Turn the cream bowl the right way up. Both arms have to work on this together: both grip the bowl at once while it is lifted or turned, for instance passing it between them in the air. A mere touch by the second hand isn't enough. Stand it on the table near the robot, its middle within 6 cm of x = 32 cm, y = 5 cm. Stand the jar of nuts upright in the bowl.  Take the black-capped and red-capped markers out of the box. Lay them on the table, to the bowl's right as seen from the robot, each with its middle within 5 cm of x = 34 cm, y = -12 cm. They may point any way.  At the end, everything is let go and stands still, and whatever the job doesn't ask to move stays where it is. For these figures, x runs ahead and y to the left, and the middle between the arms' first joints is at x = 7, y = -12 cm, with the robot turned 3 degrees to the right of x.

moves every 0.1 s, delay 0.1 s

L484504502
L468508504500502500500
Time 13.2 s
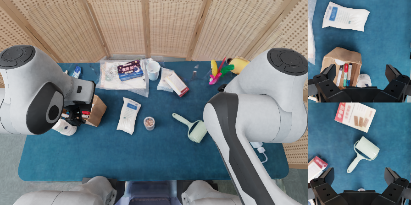C569 R559643295501600503494503400085e553561174 L432646298499600500496500400085e428561179

L442515507500504500494
L422522509500505500494
L411528510499505500492
L407531511499505500500
L407531512499506501493
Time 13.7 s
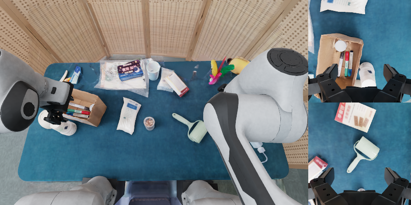C569 R559643295501600503494503400085e553561174 L410650300500600501492501400077e428559183

L407530514498507501500
L405528516498507501493
L404528517498507502500
L404535519497507502492
L406541519497507502500
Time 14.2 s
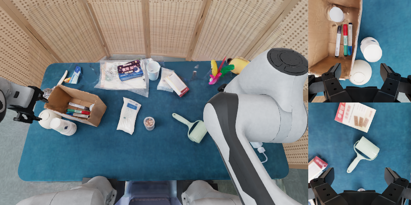C569 R559643295501600503494503400085e553561174 L377659303502600503485503401067e423555199

L420555522496507502493
L434566524496506501500
L453565523496505501500
L467559521497505502500
L479540516497503502500
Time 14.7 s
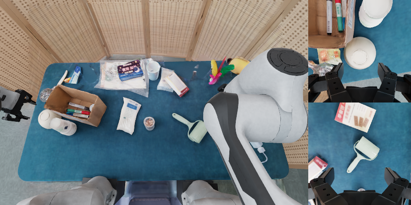C569 R559643295501600503494503400085e553561174 L353677308502600501478502402060e417554226

L487522512498502501500
L492508509
L495502508
L497501506
L498502504
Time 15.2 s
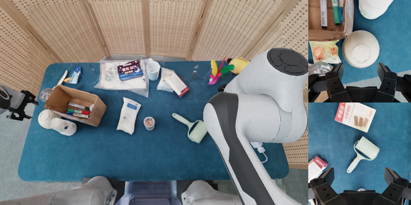C569 R559643295501600503494503400085e553561174 L349684310500600499477499403060e415556238

L498503503
L499503502
L499503501
hold
hold
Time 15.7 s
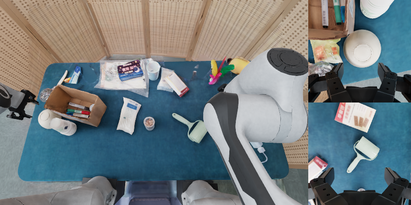C569 R559643295501600503494503400085e553561174 L348685311501600499476499403060e415557239

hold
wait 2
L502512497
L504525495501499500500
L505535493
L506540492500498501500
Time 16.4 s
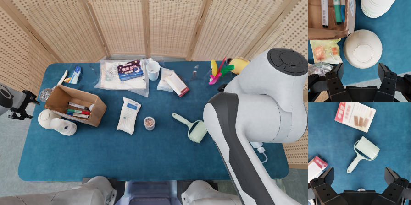C569 R559643295501600503494503400085e553561174 L349688311501600500477500403060e415557241

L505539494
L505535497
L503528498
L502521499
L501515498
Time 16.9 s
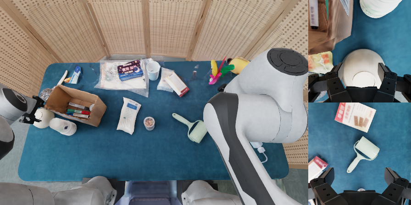C569 R559643295501600503494503400085e553561174 L350700310500600499478499402060e414561249

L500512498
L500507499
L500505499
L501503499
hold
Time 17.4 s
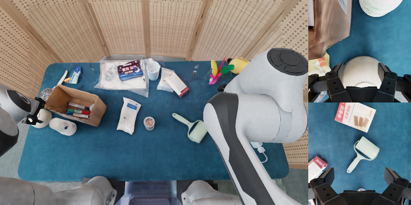C569 R559643295501600503494503400085e553561174 L350703309500600499478499402060e414562252

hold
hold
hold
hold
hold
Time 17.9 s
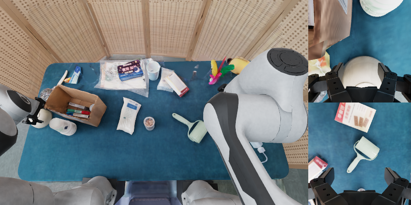C569 R559643295501600503494503400085e553561174 L350704310500600500478500402060e413562252

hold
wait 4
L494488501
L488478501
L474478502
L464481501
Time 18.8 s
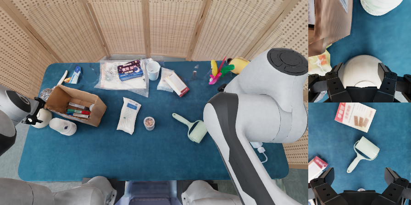C569 R559643295501600503494503400085e553561174 L348702310499600501479501402060e413562252

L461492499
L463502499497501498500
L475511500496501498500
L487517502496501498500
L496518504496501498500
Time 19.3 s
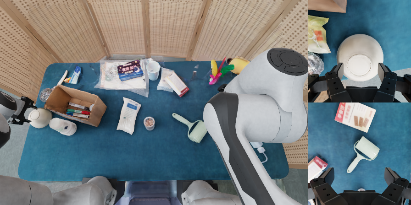C569 R559643295501600503494503400085e553561174 L336700309499600502478502402060e410564253

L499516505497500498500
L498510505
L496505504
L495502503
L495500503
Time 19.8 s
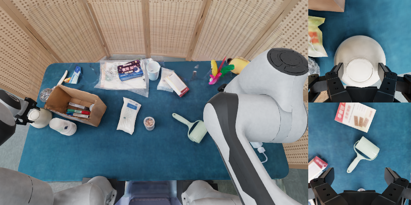C569 R559643295501600503494503400085e553561174 L337704310500600500478500402060e408566256

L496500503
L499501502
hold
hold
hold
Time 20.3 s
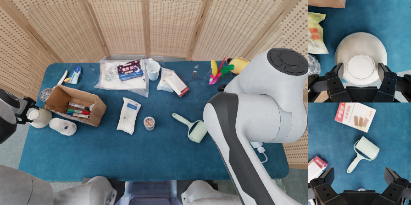C569 R559643295501600503494503400085e553561174 L336704311500600500478500402060e408566257

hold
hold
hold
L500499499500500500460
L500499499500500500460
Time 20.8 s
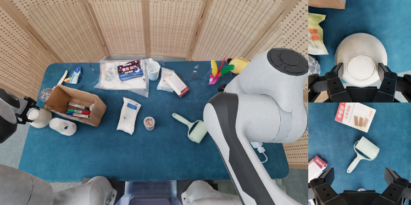C569 R559643295501600503494503400085e553561174 L336704311500600499478499402058e408567257

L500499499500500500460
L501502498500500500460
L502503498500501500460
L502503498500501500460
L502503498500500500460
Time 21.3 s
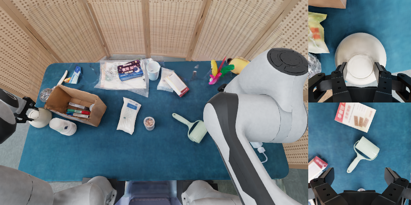C569 R559643295501600503494503400085e553561174 L335703311500600500478500402046e408566257

L502503498
L502503498
L502502498
L502502498
L502502498
L502502498
L502502498
L502502498
L502502498
L502502498
L502502498
L502502498
L502502498
L502502499
L502502499
L502502498
L502502499
L497494498
L493486497
L489473495499500499490
L486459492499500497490
L489437486499499490490
L493418482499498484490
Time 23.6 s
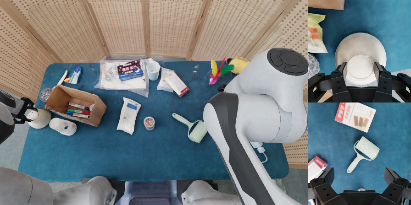C569 R559643295501600503494503400085e553561174 L335701309504600499479499402046e408565255

R488501502500499506500 L498403477499498479490
R475502504499498512500 L501396473499498476490
R455504507498497521491 L510397471498498474490
R441505510497496527491 L518402471497497472490
R433506513497495531489 L536419477497497471490
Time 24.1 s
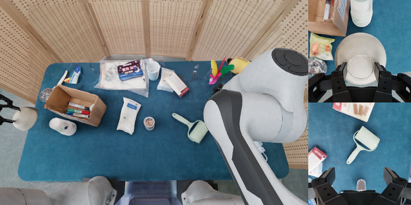C569 R551643296489599503494503400079e555561175 L338671300534594497483503402046e407560242

R430507516497494533495 L552434484497497469490
R429508518497494534491 L568455491497497470490
R429508519497494534494 L577470495496496471490
R429509519497494534490 L583480496495495472490
R430509520497494533494 L588484496495495473490
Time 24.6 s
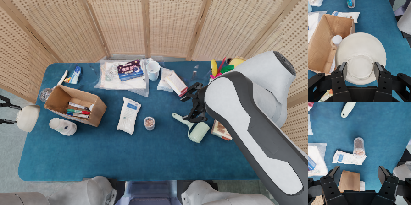C569 R523644299447585498501498400064e563557185 L361654296568573496488507401046e408558238

R430509520497494533491 L591484495496495473490
R431510521497495533495 L592483495496495474490
R431510521497495532491 L593482494496495474490
R431511520497494532494 L593481494496496474490
R430510520497494533490 L593481494496496473490
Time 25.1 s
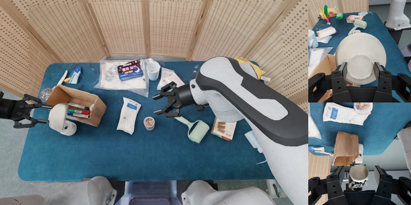C569 R496645303416553492507497400050e564553205 L395654296590544498494506400046e410557236

R430510521498494533494 L592482494495496473490
R433511522498494532492 L587483494495497474490
R436513522499494530495 L583483494495497475490
R447513520499495525495 L567483494496498480490
R457513518500496520500 L553483495498498484490
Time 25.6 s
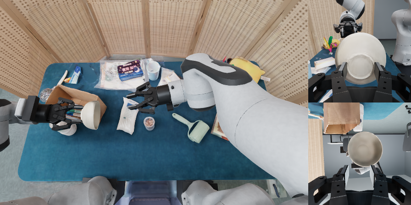C569 R471645307402514485515498401037e552554229 L428652296599511501501502400046e414556236

R472510513500497512500 L530484496499499490490
R485506509501498507500 L514484497501500495490
R493502506501499504500 L503484497501501497490
R496499505501500503500 L500484498
R497499503 L499484498
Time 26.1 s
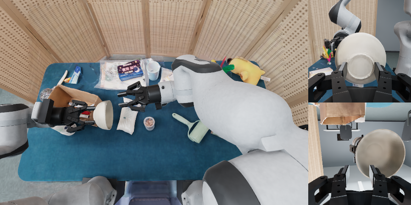C569 R463648310402502483517499402036e543559242 L439652295600501503503499400046e415556236

R498500502 L499485499
R498501501 L499488499
R499502501 L498492499
R499502501 L498496500
L499499499
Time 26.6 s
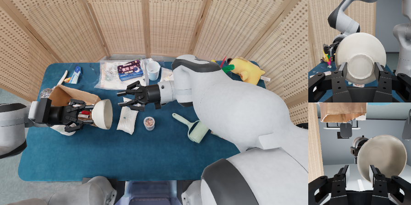C569 R463648311401500483517500401036e542559243 L439648295600499503503501400046e415555234

hold
hold
hold
hold
L499502499
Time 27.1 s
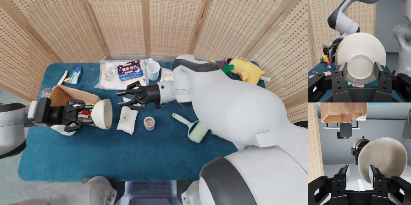C569 R463648311402500483517500402036e542560243 L439648295600499502502500400046e415555234

L499502499
L499502499
hold
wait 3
R491499498500500500494
R481499496500500500494
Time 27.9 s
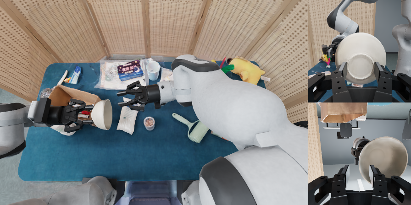C569 R462648311402500483517500402035e542560243 L439648294600499502502500400046e415555234

R472499494500500500491
R467501493500500499495
R470503496500500498494
R476504498500500497500
R486505502500501497500
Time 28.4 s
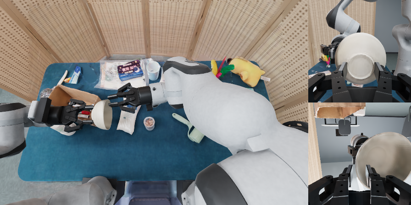C569 R453646308402497481519500402023e540560242 L439648294600499502502500400046e415556235

R493506504500501497500
R497507505500502497500
R498507505500502497500
R498507505500502497478
R498507504500501497478
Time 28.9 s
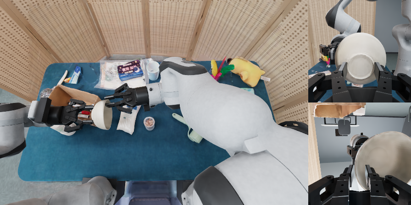C569 R451647308402498482518500402018e539560242 L439648294600499502502500400046e415556235

R498505503500501497482
R498504501500500498492
R498503501499500498494
R499503501499500499494 L501498501
R499503500499500499494 L501498501
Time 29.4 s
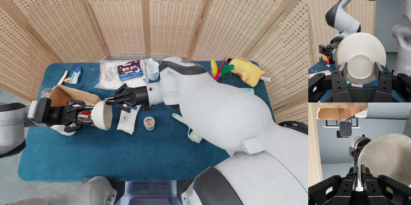C569 R451647309402499483517501402006e539560242 L438649294600500502502499400046e415556235

R499502500 L501498500
R499503500 L501498500
R499503500 L502498500
R499503500 L502498500
R499503500 L502498500
R499502500 L502498500
R499502500 L502498500
R499502500 L502498500
R500502500 L502498500
R500502500 L502498500
R500502500 L502498500
R500502500 L502498500
R500502500 L502498500
R500502500 L502498500
R500502500 L502498500
R500502500 L502498500
R500502499 L502498500
R500502499 L502498500501500500520
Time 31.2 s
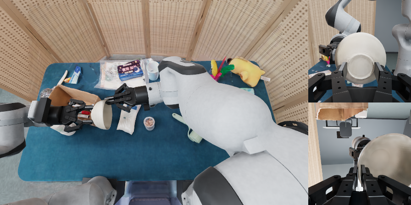C569 R451647309402500483517500402006e539560242 L438649295600500502502500400046e415556235

R500502499 L502498500501500500520
R500503499 L502498499500500500520
L500501499498500501513
R500494498502499502500 L496506500496499501505
R501490500503499503500 L494509501495499501500
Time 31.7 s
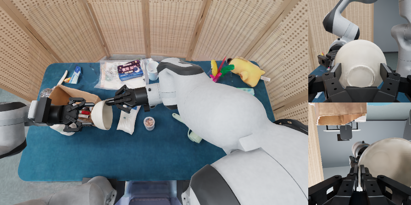C569 R450650309401502483517497402004e538560243 L440646294600498501501504400066e416555233

R501490500503499503496 L494509501495499501500
R502490500503499503496 L494509501496499501500
R502491499502499502496 L495509501497499501500
R502493498 L495508501
R503495498 L496506501
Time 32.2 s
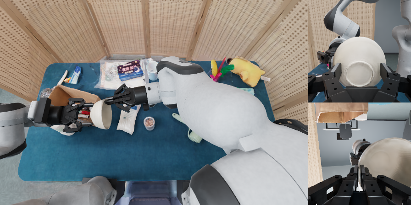C569 R450649309402501482518499402004e538560243 L439647294600498502502501400066e416555233

R504498498 L497503501
R504500498 L481501501
R504501498 L466499501
R503507494500500494496 L454500505498499508495
R501514491500500488496 L450500508496498513495
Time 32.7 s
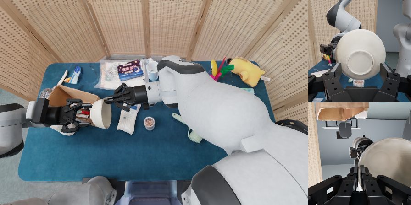C569 R450648309402500482518500402004e539560242 L434649295600501504504500400066e415556235

R499523487500501478496 L456500512493496520488
R496528484500501471496 L464502516492494526493
R494530480500501466496 L472500517491493530487
R493530478500502464496 L476497517491492532493
R494531479500502463496 L479496518490492533485
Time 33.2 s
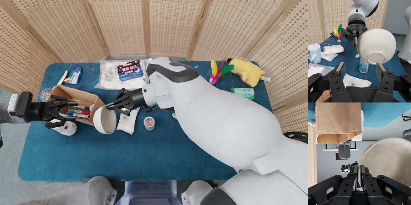C569 R450658305406528481519497402004e540558236 L417653301595529510513491401051e415555229

R496532479500503463496 L481497518490492534490
R497533481500503463496 L482498518490492534485
R498533483501504463496 L482500518491491533492
R497534484502504463496 L482501517491491533487
R496533485502504464496 L481502516490491533493
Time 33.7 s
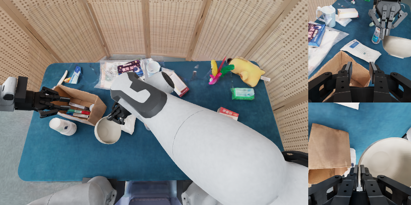C569 R448670296430568480517488402004e540556229 L407654309573567514530487405030e422552216

R495533486503504464496 L481503516490491533487
R494534488503505464496 L480503516490490533492
R491536490503505465496 L479503517491490533487
R488537493504505466496 L478503517491490532493
R485539496504505470496 L478503516491491531489
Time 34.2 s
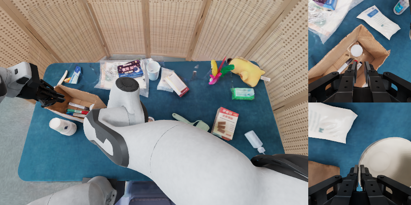C569 R450683287474595482510484402004e533557229 L397657317532594508548491413009e428552213

R485541496502504472496 L477502516491491529494
R486547499501504482496 L479501514493492524493
R486552503501503490496 L482501514495494519500
R488545506501503496496 L487501510497496512500
R488536508501503498496 L491500507498498507500
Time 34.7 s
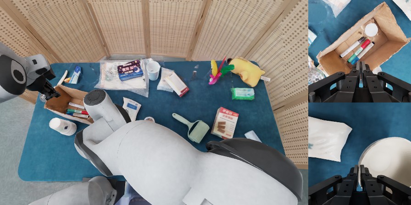C569 R449697283497598483505483402004e523562233 L391658320505600501556498417001e430552215

R487525508502503500496 L494500504499499504500
R485518508502503501496 L495499503
R485511507503502502496 L497498503
R485507506502502502496 L498498503
R486505505502502502496 L499498503
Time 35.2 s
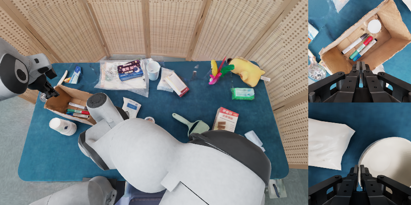C569 R450705284499598482504482402004e518566237 L390658321502600500558499418001e430552217

R486504505502502502496 L499499503
R486504505502502502496
R486504505502502502496
R488504503502502502496
R492504502
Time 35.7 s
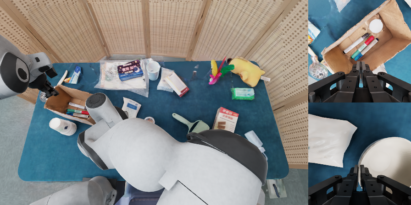C569 R447705285498599484504484401004e517566237 L389658322500600500558500418001e430552217

R496503501
R499502501
hold
hold
hold
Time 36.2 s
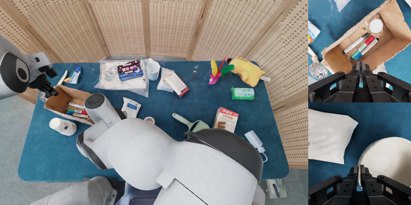C569 R446706286497599484503485401004e516567238 L389658322500600500558500418001e430552218

hold
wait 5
R500502500500500500526 L501512500502499499499
R500502500500500500526 L501524501503499499499
R501501499500500500524 L501542501505498498499
R501497498499500500515 L503556501506497496499
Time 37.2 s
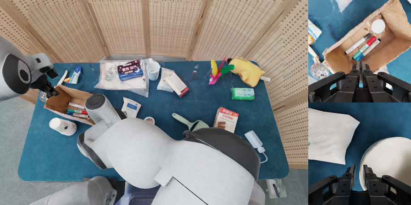C569 R446708286497599485503485401024e516567238 L389662323499600503558503418001e429552220

R500478500500500500506 L504565500507496495499
R500462503 L503568500508496495499
R507438507503500499500 L503564501508497495499
R516420510504500498500 L503560501508497496499
R543424512505500497518 L503551501506498497499
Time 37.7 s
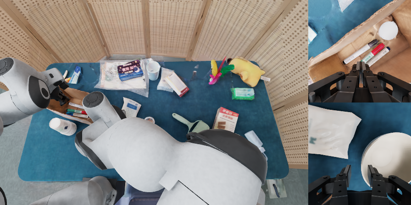C569 R445700288495599487502487401030e519565236 L389683324502599511562507422001e425553229

R567435512506500496518 L503545501504499498499
R590457510506500496531 L503540501
R603474506505500495522 L503538502
R602491503505499496527 L503538501
R595502503505497497518 L503538501
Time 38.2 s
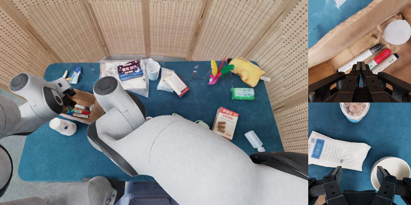C569 R466682297498600495500495400064e536556228 L390698325504599515563509423001e420557241

R576508501505497498517 L503533502
R559511500504497499508 L502528503
R536507496503496499507 L501518504
R520502494502496500500 L500510504
R510498494501496500500 L499505503
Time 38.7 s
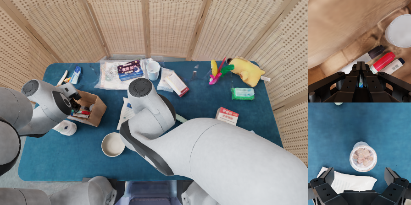C569 R489686300500600499499499400085e546554224 L391709325504599515563509423001e418560250

R507495494501496500500 L499502502
R507495495501497500500
R507495495501497499500
R507496495
R506497496
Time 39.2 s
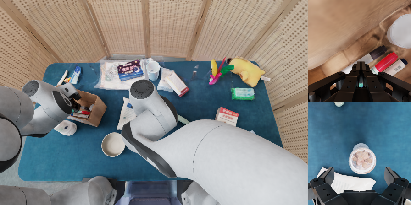C569 R490686299500600500501500400085e547553223 L391709325504599516563509423001e417561251

R504499497
R502500498
hold
hold
hold
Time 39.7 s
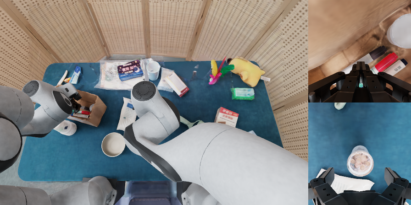C569 R491685298500600501502501400085e549553222 L391709325504599516563509423001e417561251

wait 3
R501510500 L499502500
R502520499 L499505500
R502526499 L499507500
R500529500 L500509500
R499528501 L500509500
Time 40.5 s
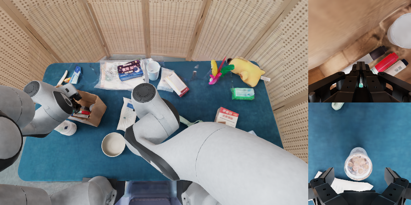C569 R492689297501600500502500400085e547553223 L391710325504599516563510423001e417561252

R497527502 L500508501
R496525503 L500507500
R496523503 L499507499
R495517502 L500507501
R495512502 L501507504
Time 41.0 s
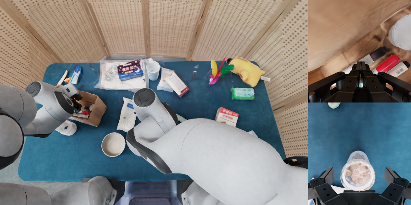C569 R493697297502600500503500400085e542555228 L391711326504599517563510423001e417562253

R495507502 L502507506
R494505502500501503500 L503507508
R494504502500501503500 L503507508
R494504502 L503507507
R496504501 L502506503
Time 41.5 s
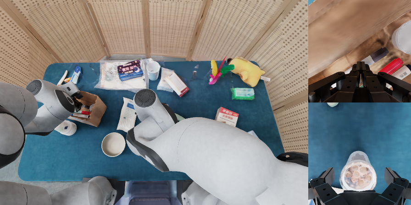C569 R493698298501600500502500400085e541555229 L391711329504598517562511423001e417562254

R497503500 L501505500
R498502500 L501504497497499499499
L501502496497499499499
L501499496497499499499
L501496496497499499499
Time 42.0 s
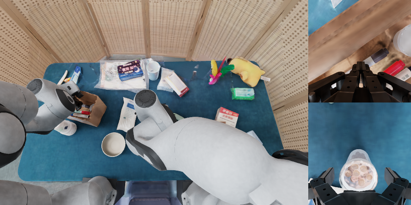C569 R492699298500600500502500400085e540556230 L392711330504598518562512423001e417563254

L501492496498501498499
L501489496498502498499
L501488495499505497499
L501487494501509496499
L501485494502511494499
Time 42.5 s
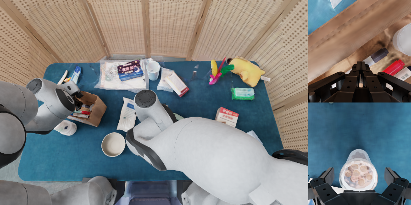C569 R492699298500600500502500400085e540556230 L392710330505598518561511421001e417562254

L502485493503512494499
L502484494503512494499
L503484494503512494499
L503484495503512493499
L503484495504511493499
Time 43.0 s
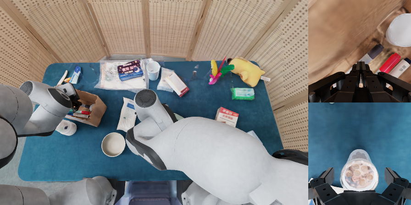C569 R492699298500600500502500400085e540556230 L392709328512597520550512414001e415562251

L503489497503508495540
L503495498502505496540
L504499499500503497540
L505503500500502497532
L504502500500502498523
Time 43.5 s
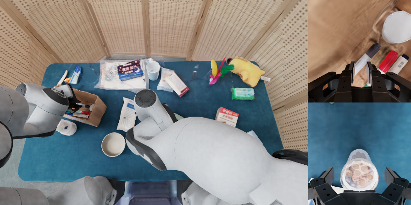C569 R492699298500600500502500400085e540556230 L392708328517596522544513411026e414561250

L502501501500502498514
L500498501500501498505
L499497501
L499496501
L499496501
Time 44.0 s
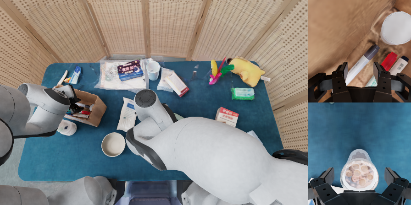C569 R492699298500600500502500400085e540556230 L393710328518596522543512411045e413562251

L500496500
L501497500
L501497500
L501497500
L501498500
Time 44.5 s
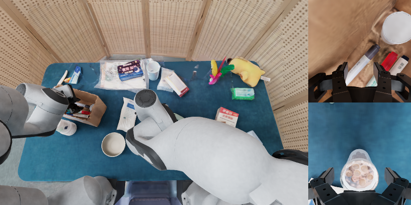C569 R492699298500600500502500400085e540556230 L392709328519596522543512411045e413562251

L501498500
L501498500
L501498499
L500498499
hold
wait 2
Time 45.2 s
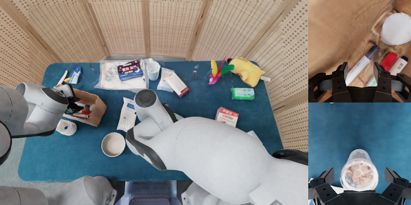C569 R492699298500600500502500400085e540556230 L393709328519596522543512410045e413562250

hold
hold
L500501498
R500499499500500500460 L500502499
R500499499500500500460 L500503501
R500499499500500500460 L500504502
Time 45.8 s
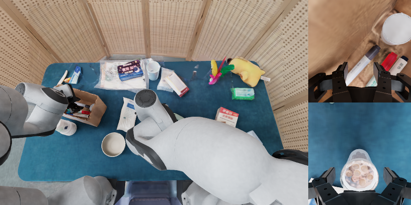C569 R492699298500600500502500400072e540556230 L393708328519596522543512410045e413562250

R500499499500500500460 L499505503
R500499499500500500460 L499506504
R500500499500500500460 L499507505500500499500
R500500500500500500460 L499508505
R500500500500500500460 L499509506
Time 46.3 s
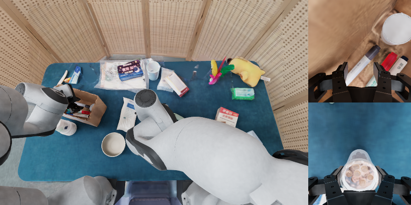C569 R492699298500600500502500400052e540556230 L393708328519596522543512410045e413562250

R500492500500500500460 L499510506
R500485500 L499511506
R499472500 L499512506
R498461500 L499512506
R493449497 L498512506
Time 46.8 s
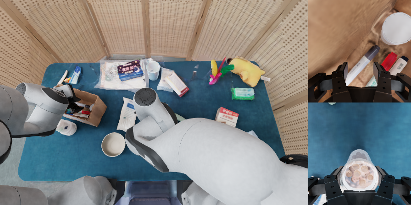C569 R492695297500600499503499400052e543555227 L393709328520596521543511410045e412562251

R489441493 L498511506
R470452478 L498511506
R453467464 L498511507
R441485454 L498512507
R434499449 L497512507
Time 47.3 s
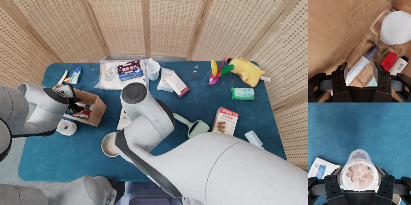C569 R480677289499600500504500400052e550553217 L393711328521596521542510410045e412563252

R439507454 L497512507
R444512461 L497512506
R454514473499503500490 L497512506
R461515481499503500490 L497512505
R473513491499503500490 L497511506
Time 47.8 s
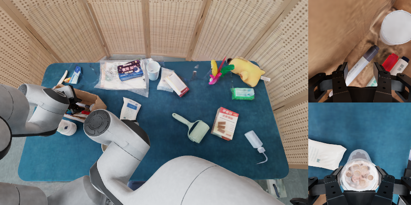C569 R463678273501600501505501400052e546553216 L393712328521595521542510410045e411563253

R481510498499503501490 L496510506
R487507502499503501490 L496510506
R489506503500503502490 L496509507
R490505502500503502490 L495509506502500503500
R491505502500503502490 L496508505502502503500
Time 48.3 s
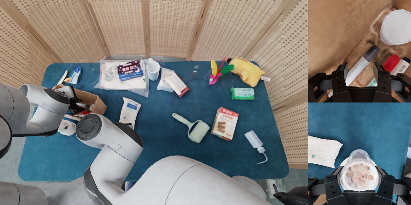C569 R460680271502600500504500400052e543553218 L393713328521595521542511410045e411564253

R491505502 L497506503501504503492
R493504501 L498505502501505503492
R495503501 L499504501501506504489
R498501500 L499502500501506504495
L499501499501506504491
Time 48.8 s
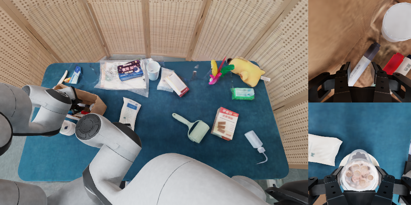C569 R457681272500600500502500400052e541554219 L392714329519596522538514408034e410565255

L499501498501506504495
R501498500 L499501497501507505491
R501499500 L500502496501507505495
L499502496501507505491
L499502495501507505495
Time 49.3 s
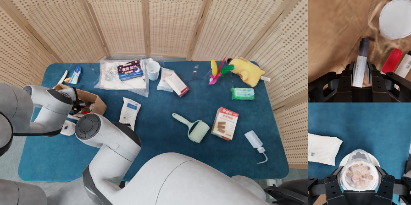C569 R457681272500600500502500400052e541554219 L392714329517596523531517406021e410565255

L499502495501505504480
L500502495500503503483
L500502495499502502484
L500502495499501501484
L500502495
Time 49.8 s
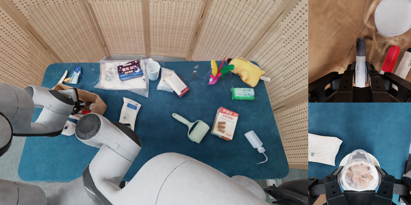C569 R457681272500600500502500400052e541554219 L392714329515596524526519405016e410565255

L500502495
L500502495
L500502495
L500502495
L500502495
L500502495
L500502495
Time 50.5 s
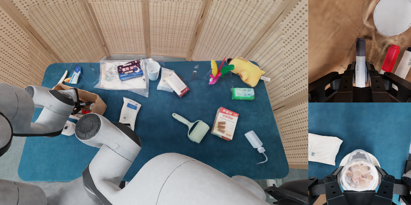C569 R457681272500600500502500400052e541554219 L392714329514596524524520405016e410565255

R502500499 L500502495
R502500499 L500502495
L500502495
L500502495
L500502495
L500502495
L500502495
L500502495
L500502495
L500502495
Re502500504 L500502495
Re504500507 L500502495
Re506500510 L500502495
Re508500512 L500502495
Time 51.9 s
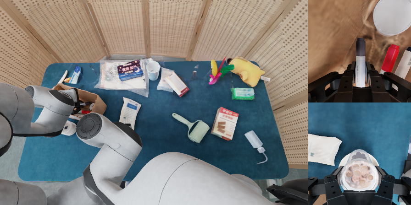C569 R457681272499600500502500400052e542554220 L392714329514596524524520405016e410565255

Re510501515 L500502495
Re513501519 L500502495
Re516503526 L500502495
Re521505535 L500502495
Re524508542 L500502495
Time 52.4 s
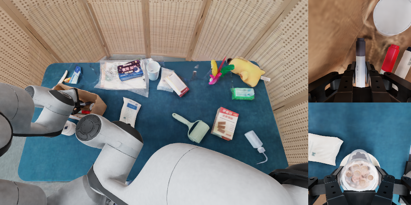C569 R457681272500600502502502400052e546554225 L392714329514596524524520405016e410565255

Re527511547 L500502495
R501500498e528514548 L500502495
Re527516549 L500502495
Re526519548 L500502495
R498500501e524521546 L500502495
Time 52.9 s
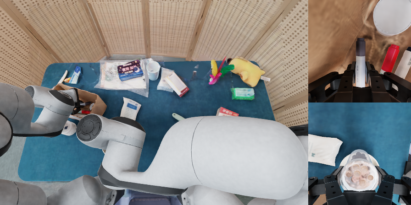C569 R458681272500600501502501400052e555558240 L392714329514596524524520405016e410565255

R498501501e522523544 L500502495
R498500501e521525541 L500502495
R498500501e520526539 L500502495
R498499501e520528538 L500502495
R498500501e519530537 L500502495
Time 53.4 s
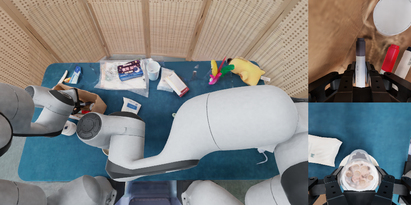C569 R458681272500600500502500400052e563566255 L392714329514596524524520405016e410565255

Re516528532 L500502495
L500502495
L500502495
L500502495
R501499503 L500502495
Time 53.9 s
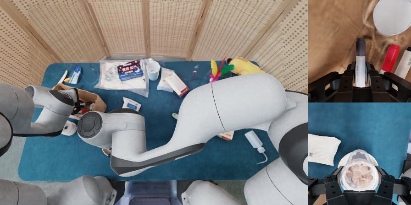C569 R457681271499600498501498400052e569574265 L392714329514596524524520405016e410565255

R501499503 L500502495
R501499502 L500502495
L500502495
L500502495
L500502495
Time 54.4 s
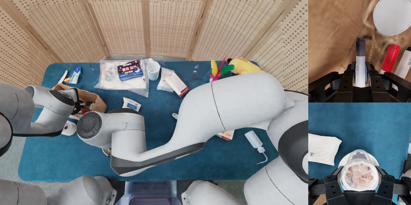C569 R457681272499600499502499400052e569574265 L392714329514596524524520405016e410565255

L500502495
L500502495
L500502495
L500502495
L500502495
L500502495
L500502495
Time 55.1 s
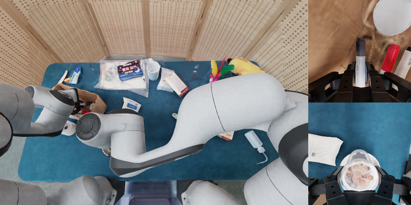C569 R457681272500600501502501400052e568574265 L392714329514596524524520405016e410564255

L500502495
L500502495
R492501499 L500497494
R484501499 L500493493497499500490
R475502498 L499489493496499500490
R469504497 L499485492496499500490
R471512498 L501479493497498499490
R475519498 L502473496498498499490
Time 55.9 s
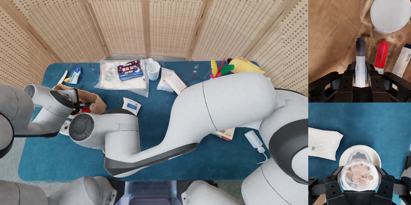C569 R452681272500600501502501400052e564574266 L391713328512597521523518404016e411564254

R483526499 L504465499499498498490
R489531500 L505459501
R493532502 L505454501
R494533502 L505452500
R494527501e493519517 L505446498
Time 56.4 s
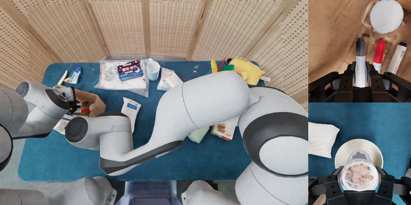C569 R448689272502600501501501400052e556576269 L390706327511597519523516404016e415560247

R494522499e496521519 L505441495
R492518497498499502490 L506433494497498500490
R493517495497499502490 L506428493494498502490
R494515495497500502490 L506421494489497505490
R494512495497500502490e502522518 L505416496486497507490
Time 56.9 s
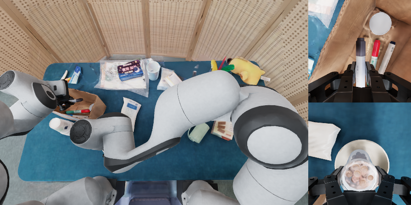C569 R448695273502600502502502400052e554579272 L390689325510598515523513403016e423555234

R494509495497500502490e504522518 L503423498487496507490
R494508495497499501490 L502431500488496507490
R496507495497499501490 L503453500492496504490
R496506495 L503471500495497502490
R497505495 L502483500497497500490
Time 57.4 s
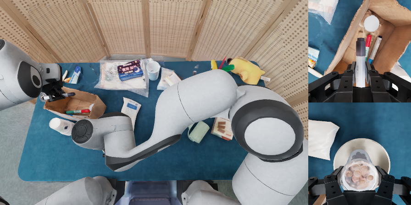C569 R447696273500600502502502400052e555582274 L391668325500600503523502403016e430552223

R498504496 L502488499497498499490
R498503498 L502488499498498499490
L502488500
L502489501
L502491501
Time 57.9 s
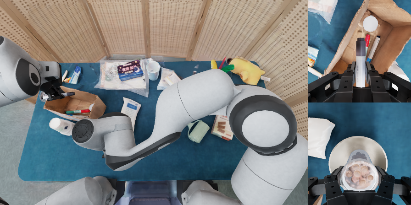C569 R446697271500600499502499400052e555585277 L391666324500600501525501403016e430552223

R501500502 L501494500
R501500502 L501497499
R502500501 L501499498
R501499501
hold
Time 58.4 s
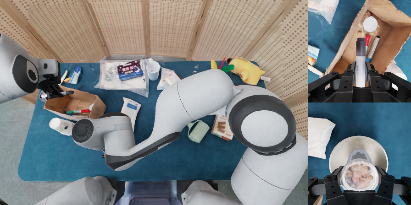C569 R446697271500600499502499400052e555585277 L391664325501600500525500403016e430552222

L501502499
L501502499
L501502499
hold
hold
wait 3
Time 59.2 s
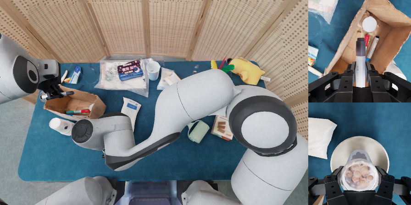C569 R446697272500600500502500400052e555585276 L391664324501600500525499403016e431552222

hold
hold
R501500499499500500528
R501500499499500500528
R501500499499500500528
R501500499499500500521
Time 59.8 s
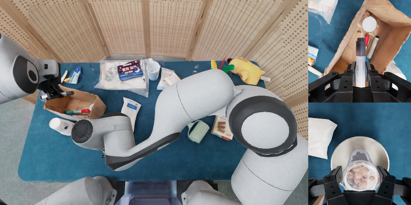C569 R446697272500600501502501400068e555585276 L391664324501600500525500403016e431552222

R501500499499500500512
R501500499
hold
hold
hold
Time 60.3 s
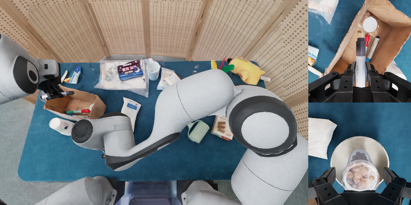C569 R446697272500600500502500400080e555585276 L391664324501600500526500403016e431552222

hold
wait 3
R500491499
R500482499
R502460500
R505443501
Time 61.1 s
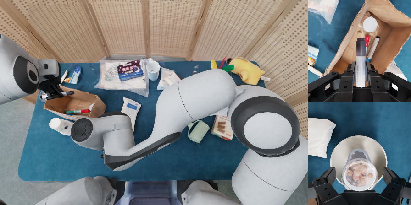C569 R446695271499600499502499400080e557584275 L391664324501600500526500403016e431552222

R529441506 L514501494
R552446510 L528502488500502499490
R575461513 L550503479500503498490
R587472513 L566503471500504498490
R591478512 L576503465501504498490
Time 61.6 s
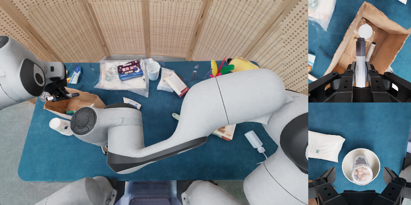C569 R460675274500600500502500400080e575579267 L400666322503600500523499403016e433552218

R590478508 L580503461501504498490
R587476506 L581503459501503498490
R585474505498500504500 L580503458501503498490
R584472505499500504500 L580503459501503498490
R584472506499499505500 L579503459501503498490
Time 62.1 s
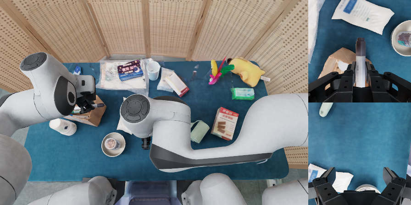C569 R495667280504600501501500400080e606585249 L431668309508600500516499401016e441554203

R583472506500499505500 L579503459501503497490
R583472506500499505500 L579503459501502497490
R583472507500499505500 L579505460501503497490
R583473507501500504500 L579506460501503497490
R579474508501500504505 L576516462501503497490
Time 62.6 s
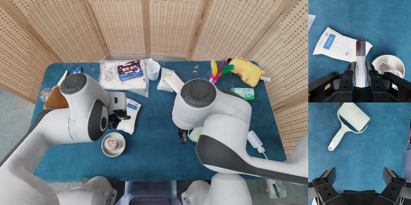C569 R528658284503600499502499400080e628601223 L462670295512599500510499401016e441558188

R576475508501500504505e513536435 L573526463501503497490
R562479509501499503500e505522447 L564543464500503497490
R551481509 L557557465499503497490
R531486506 L549567468498503497490
R515490504e497495486 L544572470497503496490
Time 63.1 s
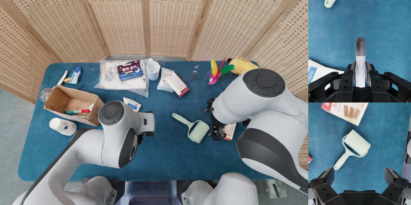C569 R553652286500600500502500400085e632612202 L486682282516599504504503400016e439558189

R505493503e496491492 L535569477496503497490
R503494503 L528565483495502497490
R503495505 L520558490495502498490
R503495506 L517552494495501498490
R503496506e494485491 L517540496495501498490
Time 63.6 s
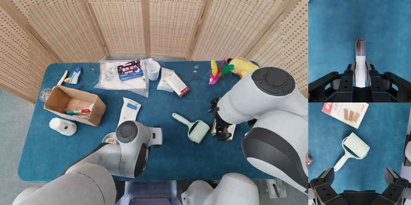C569 R555651286500600499503499400085e632611198 L493703276518598504502504400016e444554216

R502497505e493485490 L517531497496501498490
R502498503 L515524499497501498490
R502499501 L513519501497500498490
L512514501497500498490
L511510501498500498490
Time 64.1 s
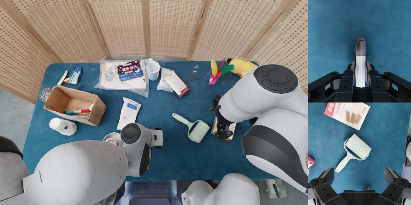C569 R556650287501600500502500400085e630607196 L494712275518598502502502400016e448556234

R498501500 L510507502498501498514
L509505502498501498513
L509504502498501498513
L510504502498500498506
L509504501
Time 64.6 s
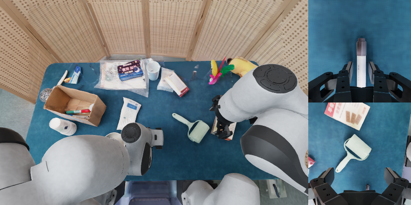C569 R556650287501600500502500400085e630606196 L495713275518598502502501400029e448557237

L506504500
L503503499
hold
hold
hold
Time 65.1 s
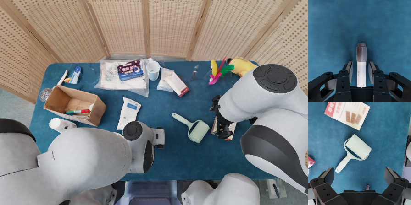C569 R556650287501600500502500400085e630606196 L497715275520598499502499400029e449558239

L499498500
L499488500
L499478500
Re499498496 L496455502
Re498497495 L492436502500499501500
L477420510500494503500
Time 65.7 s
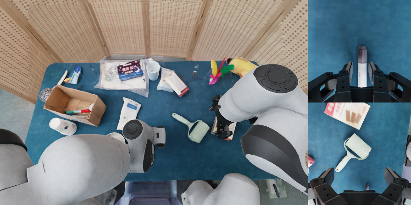C569 R556650287500600500502500400085e630606196 L499710276522598499501498400029e447557232

L461412517501489506500
L444413522501485508494
L434417523501483508494
R502500500 L424429523500482508492
R502500500 L419440522499482508500
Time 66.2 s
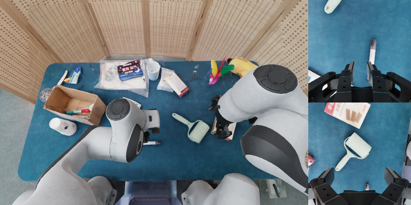C569 R555650287499600500503500400085e630606196 L488681286520598501513498401022e440556196

L414455521498482508494
L413466521496482507500e516511480
L413473520495482506494e518504497
L413477521495483506500
Re497495496 L414477521495485505494
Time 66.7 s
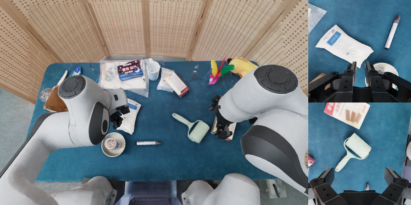C569 R556650287500600500502500400085e629606195 L454666299512599505537501407013e444560185

Re497496496 L415478522495485505500
L416480523494485504495
L417483524493485504500
L417489525493486503495
L416494526492485503500
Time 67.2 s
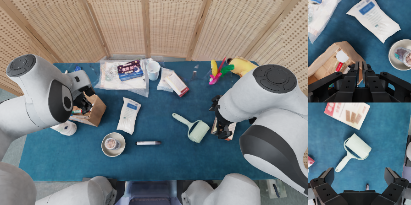C569 R556650287501600500502500400085e629604195 L425659309506600507553503415007e447557195

L419498526493486503495
L422500526493486503500
L436501523494487503500
L449500520495489503500
L469500513496492502500
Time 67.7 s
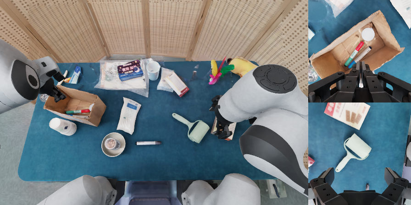C569 R556650287500600500502500400085e629604195 L396658319503600503565501424002e439553213

L483498506497495502500
L492497501497496503498
L495496497497497503498
L496495495497497503498
L496496495497497503498
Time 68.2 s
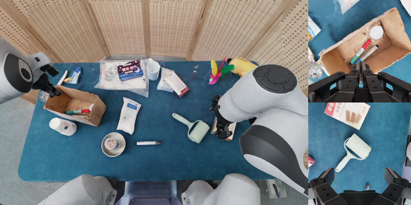C569 R556650287500600500502500400085e629604195 L391659322503600502568500426002e435552219

L498496495498498502498
L500497495
L501498495
L502498496
L502498497
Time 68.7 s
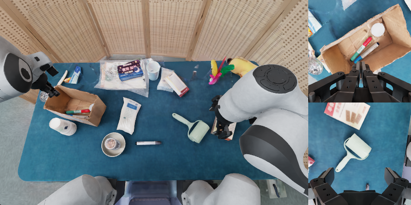C569 R556650287500600500502500400085e629604195 L390659322501600501569500428002e435552219

L501498498
L501498499
hold
hold
hold
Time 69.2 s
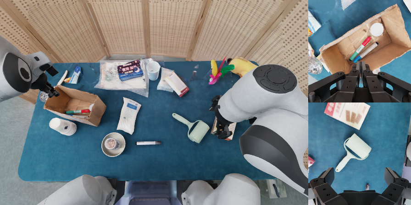C569 R556650287500600500502500400085e629604195 L390658321501600500569500428002e435552218

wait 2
L500514499499499500498
L500526498498497501498
L499544498497495501498
L498558500497494502498
L498568503497494502498
L499573504497493502498
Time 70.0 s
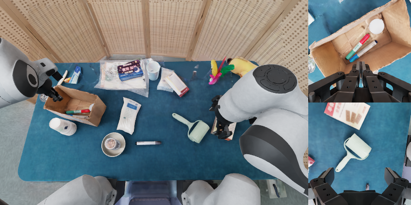C569 R556650287500600500502500400085e629604195 L390668319500600496572497431002e432553222

L499571505498493501498
L498567505499493501498
L498560505500495500498
L498554505501497500498
L498550505
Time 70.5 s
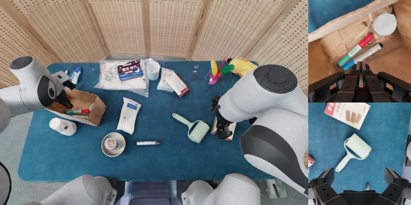C569 R556650287500600500502500400085e629604195 L391691317498600491577495437002e422555235

L498548504
L498544504
L498540503
L498531504
L498524505
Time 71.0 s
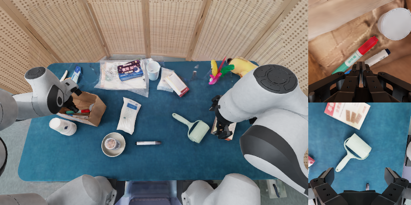C569 R556650287500600500502500400085e629604195 L391706316498599490578495437002e415559245

L499518506503499500498
L499515507503499500498
L499514507503500500498
L499514508503500500498
L499512508503500500498
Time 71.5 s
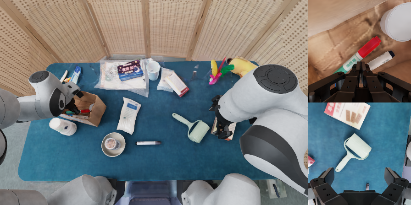C569 R556650287500600500502500400085e629604195 L390710316498599490578495437002e412561248

L500510508503499500498
L500509508
L500509507
L499509510503500499498
L499509514504501499498
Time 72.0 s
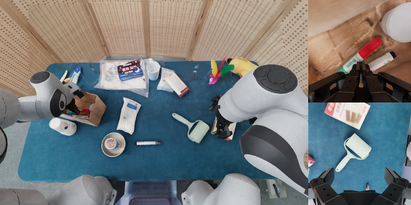C569 R556650287500600500502500400085e629604195 L390711317498600491578496437002e412561249

L498509515505502498498
L498509516505503498498
L498509515504504498498
L498508515504504497498
L497508516504504497498
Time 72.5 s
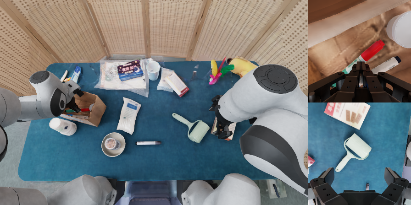C569 R556650287500600500502500400085e629604195 L390711320497600494577498436002e411562250

L497508516504504497498
L498508516504504497498
L498508516505504497498
L498503513504503497498
L499498509503502497498
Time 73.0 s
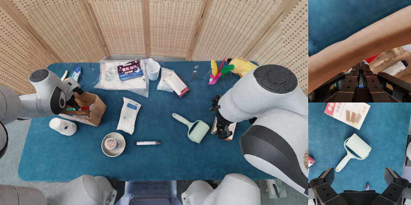C569 R556650287500600500502500400085e629604195 L389711324497600498574500433002e410563251

L499495505503505496498
L499493502503508496498
L498491499503511497498
L497489497503513497498
L497488495503514498498
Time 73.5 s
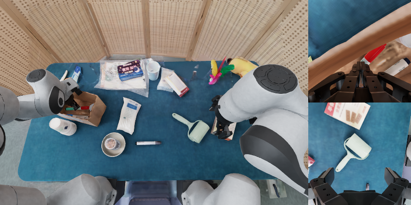C569 R556650287500600500502500400085e629604195 L388710325499600499569500427002e409563250

L498487493503515498498
L498487491503514498498
L499488491503514498498
L500493493503510498536
L501499495502506499536
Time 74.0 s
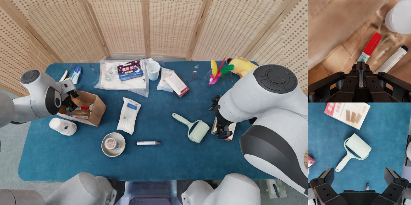C569 R556650287500600500502500400085e629604195 L386708324501600501555500417003e409561248

L503504498502503499534
L503507500502502499525
L503506502502502499516
L502505502502502499507
L501504503502502499500
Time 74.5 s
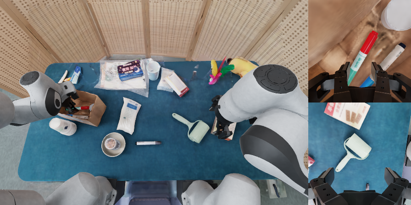C569 R556650287500600500502500400085e629604195 L387708322502600501553500415038e409561248

L501503503503502499500
L500502503503502500500
L500502503502502500500
L501502501
hold
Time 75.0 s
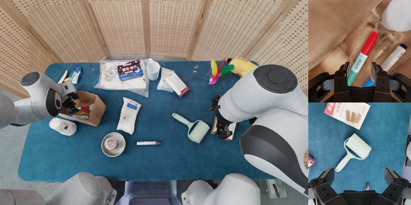C569 R556650287500600500502500400085e629604195 L387709323502600502552501415038e409561248

hold
hold
hold
hold
hold
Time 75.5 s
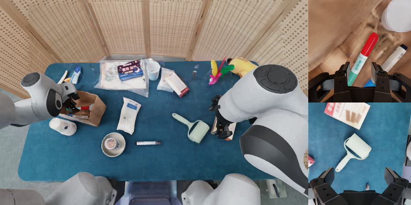C569 R556650287500600500502500400085e629604195 L387709323502600502552501414038e408562248

L499502503501500499500
L499504506
L499506506
L499508506
L499509506
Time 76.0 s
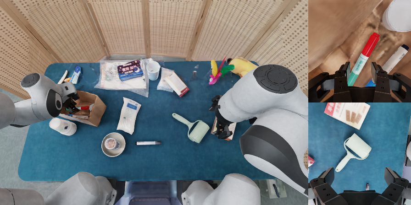C569 R556650287500600500502500400085e629604195 L387710324502600503552502414038e408562249

L498509505
L497510505
L496510505
L496509504
L497509503
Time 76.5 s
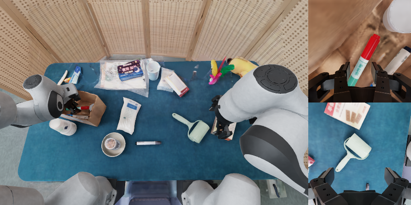C569 R556650287500600500502500400085e629604195 L387713324503600504551502414038e406564250

L497506503
L498504503
L498502504
L498501504
L497501504501499501500
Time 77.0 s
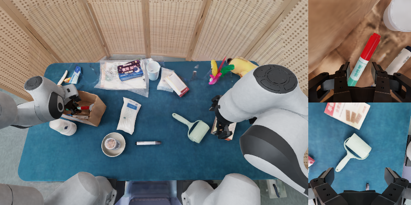C569 R556650287500600500502500400085e629604195 L387715323504600504550501414038e405564251

L497501505501501501500
L498501504502503501493
L499501503502504501493
L500501503502505501491
L500501501502506501500
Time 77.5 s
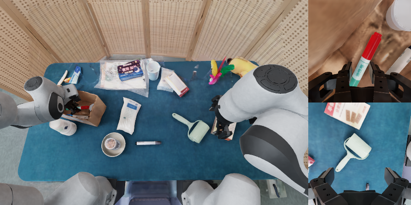C569 R556650287500600500502500400085e629604195 L387715325502600506548504413030e404565252

L500500500502507500493
L500500499502507500500
L500500498502507500493
L500500498502506500500
L501501498502506500494
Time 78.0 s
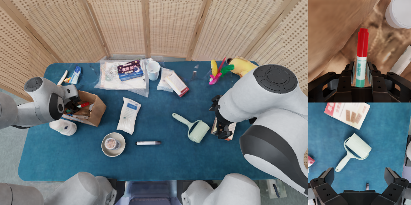C569 R556650287500600500502500400085e629604195 L386715326502600508543506410021e404565252

L501500498502506500500
L501500498501505500480
L501500497501504500483
L502500497500503500483
L502500497500502500484
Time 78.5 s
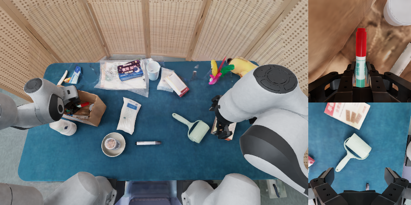C569 R556650287500600500502500400085e629604195 L386715326502600509539508408017e404565252

L502500497
L502500497
L501500497
L501500497
L501500498
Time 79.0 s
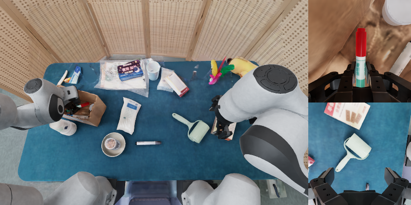C569 R556650287500600500502500400085e629604195 L386715326502600510537508407017e404565251

L501500498
L501500498
L501500498
L501500498
L501500498
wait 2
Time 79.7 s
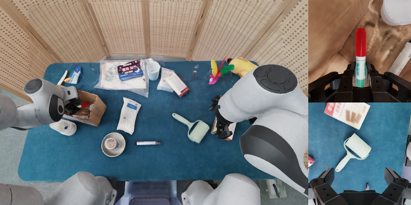C569 R556650287500600500502500400085e629604195 L387715325502600510537508407017e404565251

hold
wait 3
L499498498499500500490
L499495497497500500490
L498493495495500501490
L497491493494500501490
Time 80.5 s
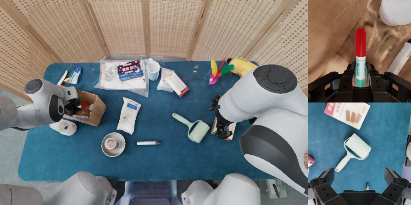C569 R556650287500600500502500400085e629604195 L387715325502600509537507407017e404564251

L497485495495500502490
L497480498496499502490
L497473500497499502490
L497467502
L498463503
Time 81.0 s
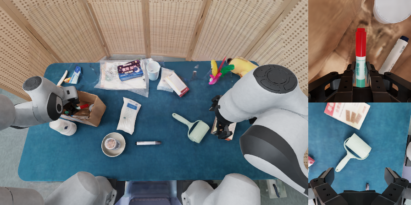C569 R556650287500600500502500400085e629604195 L387712322501600504536503407017e407562248

L498461502
L498457501
L498454500
L498449499
L499444499
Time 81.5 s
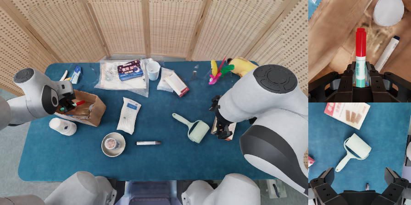C569 R556650287500600500502500400085e629604195 L386700323500600503538503408017e415558241

L499435499499501500490
L500428500
L502422501499501499490
L506419502499502499490
L531437496499504499490
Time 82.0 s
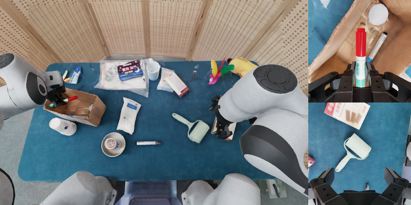C569 R556650287500600500502500400085e629604195 L385679322499600501538501408017e428554230

L555456491500506498490
L579478484500508497490
L591491478501509497490
L594497474501509498490
L593498472501508499490
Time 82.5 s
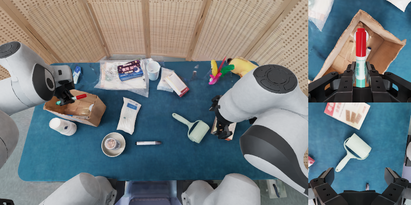C569 R556650287500600500502500400085e629604195 L406668318501600499531499405017e441553217

L592497472502507499490
L592497472502506499490
L591496473502506499490
L591497473502506499490
L591497474502507498490e501509461
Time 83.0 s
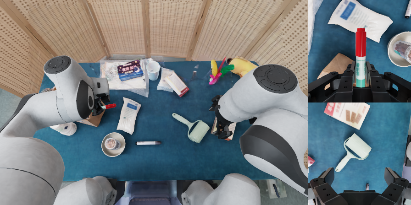C569 R556650287500600500502500400085e629604195 L440670308502600499521498402017e450556202

L592498474502507498490e496507469
L590507473501507497490
L588516473501507497490
L579534473502507496490
L571549474502507496490
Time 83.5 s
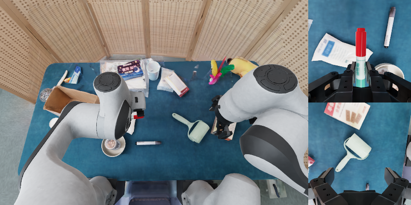C569 R556650287500600500502500400085e629604195 L472674297501600499511499401017e450558194

L561562474500506495490
L555569474499506495490
L545566480498504494490
L536561487497503494490
L527553496497501493490
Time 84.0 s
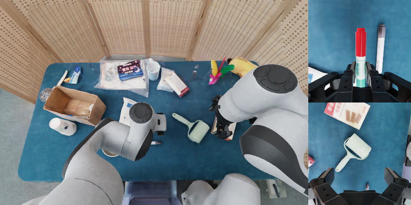C569 R556650287500600500502500400085e629604195 L488697287498600503501503400017e449556209

L524547501496499491490e451512631
L523538501496498490490e458517609
L521534499496498491490e470519588
L518530497495498493490e483520568
L516524498496498495490
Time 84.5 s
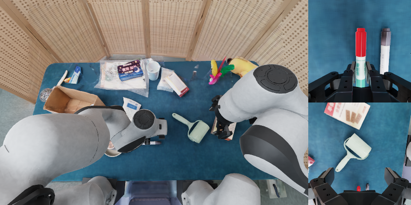C569 R556650287500600500502500400085e629604195 L491710286501600503500503400017e440556240

L515513503498498496490
L513506507500498497490
L511501509500499498514
L509499509501499499513
L509499509501499499513
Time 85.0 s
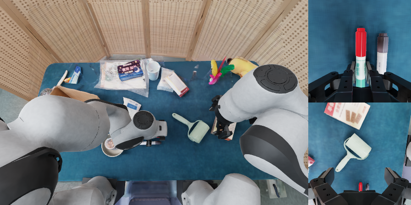C569 R556650287500600500502500400085e629604195 L493715284504600499501499400020e438560249

L508499508501499499505
L507500507
L505501504
L502501502
hold
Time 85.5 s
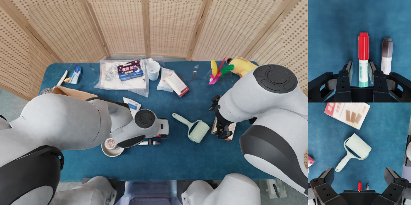C569 R556650287500600500502500400085e629604195 L495715286505600500502500400029e439560250

hold
hold
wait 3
L499491500
L499482500
L497463502
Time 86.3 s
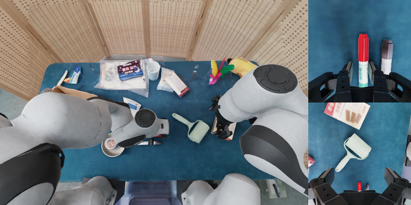C569 R556650287500600500502500400085e629604195 L496714286506600500502500400029e439560249

L489448504
L473437514502502504518e551482359
L461429522502503506518e552490353
L454419531503503505533e546497361
L456410540504504503524e535503378
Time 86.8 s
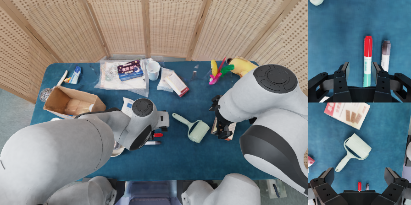C569 R556650287500600500502500400085e629604195 L494702291507600496505496400044e443555231

L464410543505504501529
L469423536504503501520
L476446523501502499518
L482463515499502499509
L488481506498502499507
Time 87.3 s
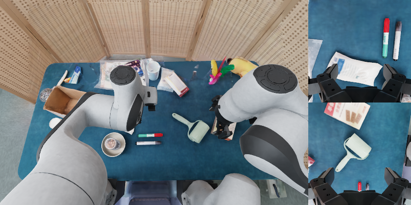C569 R556650287500600500502500400085e629604195 L480672308505600502503502400084e450556204

L494491500498502500500
L497497496498502500500
L498499495498502500500
L498499495498502500500
L498499495498502500500
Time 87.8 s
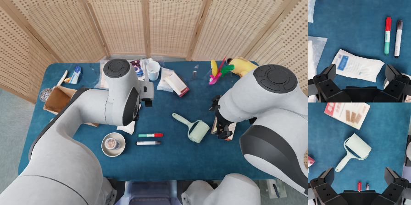C569 R556650287500600500502500400085e629604195 L479670309506600501503501400085e450556204

L498498496
L499498498
L500498499
hold
L502500499
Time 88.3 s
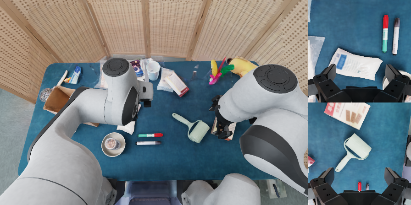C569 R556650287500600500502500400085e629604195 L478670308505600500501500400085e450556203

L502501500
hold
hold
hold
hold
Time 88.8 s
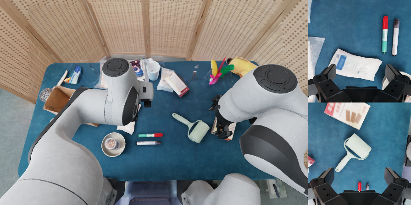C569 R556650287500600500502500400085e629604195 L478670308505600500502500400085e451556203

hold
hold
hold
hold
hold
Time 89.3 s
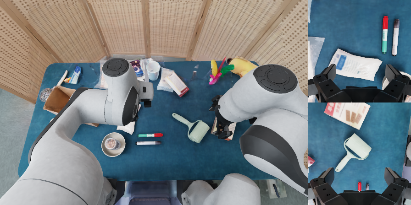C569 R556650287500600500502500400085e629604195 L478670308505600500502500400085e451556203

hold
hold
hold
hold
hold
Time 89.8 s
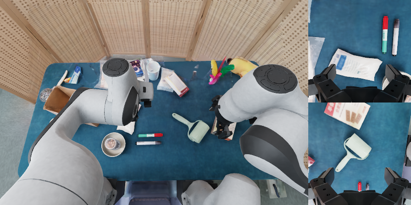C569 R556650287500600500502500400085e629604195 L478670308505600500502500400085e451556203

done
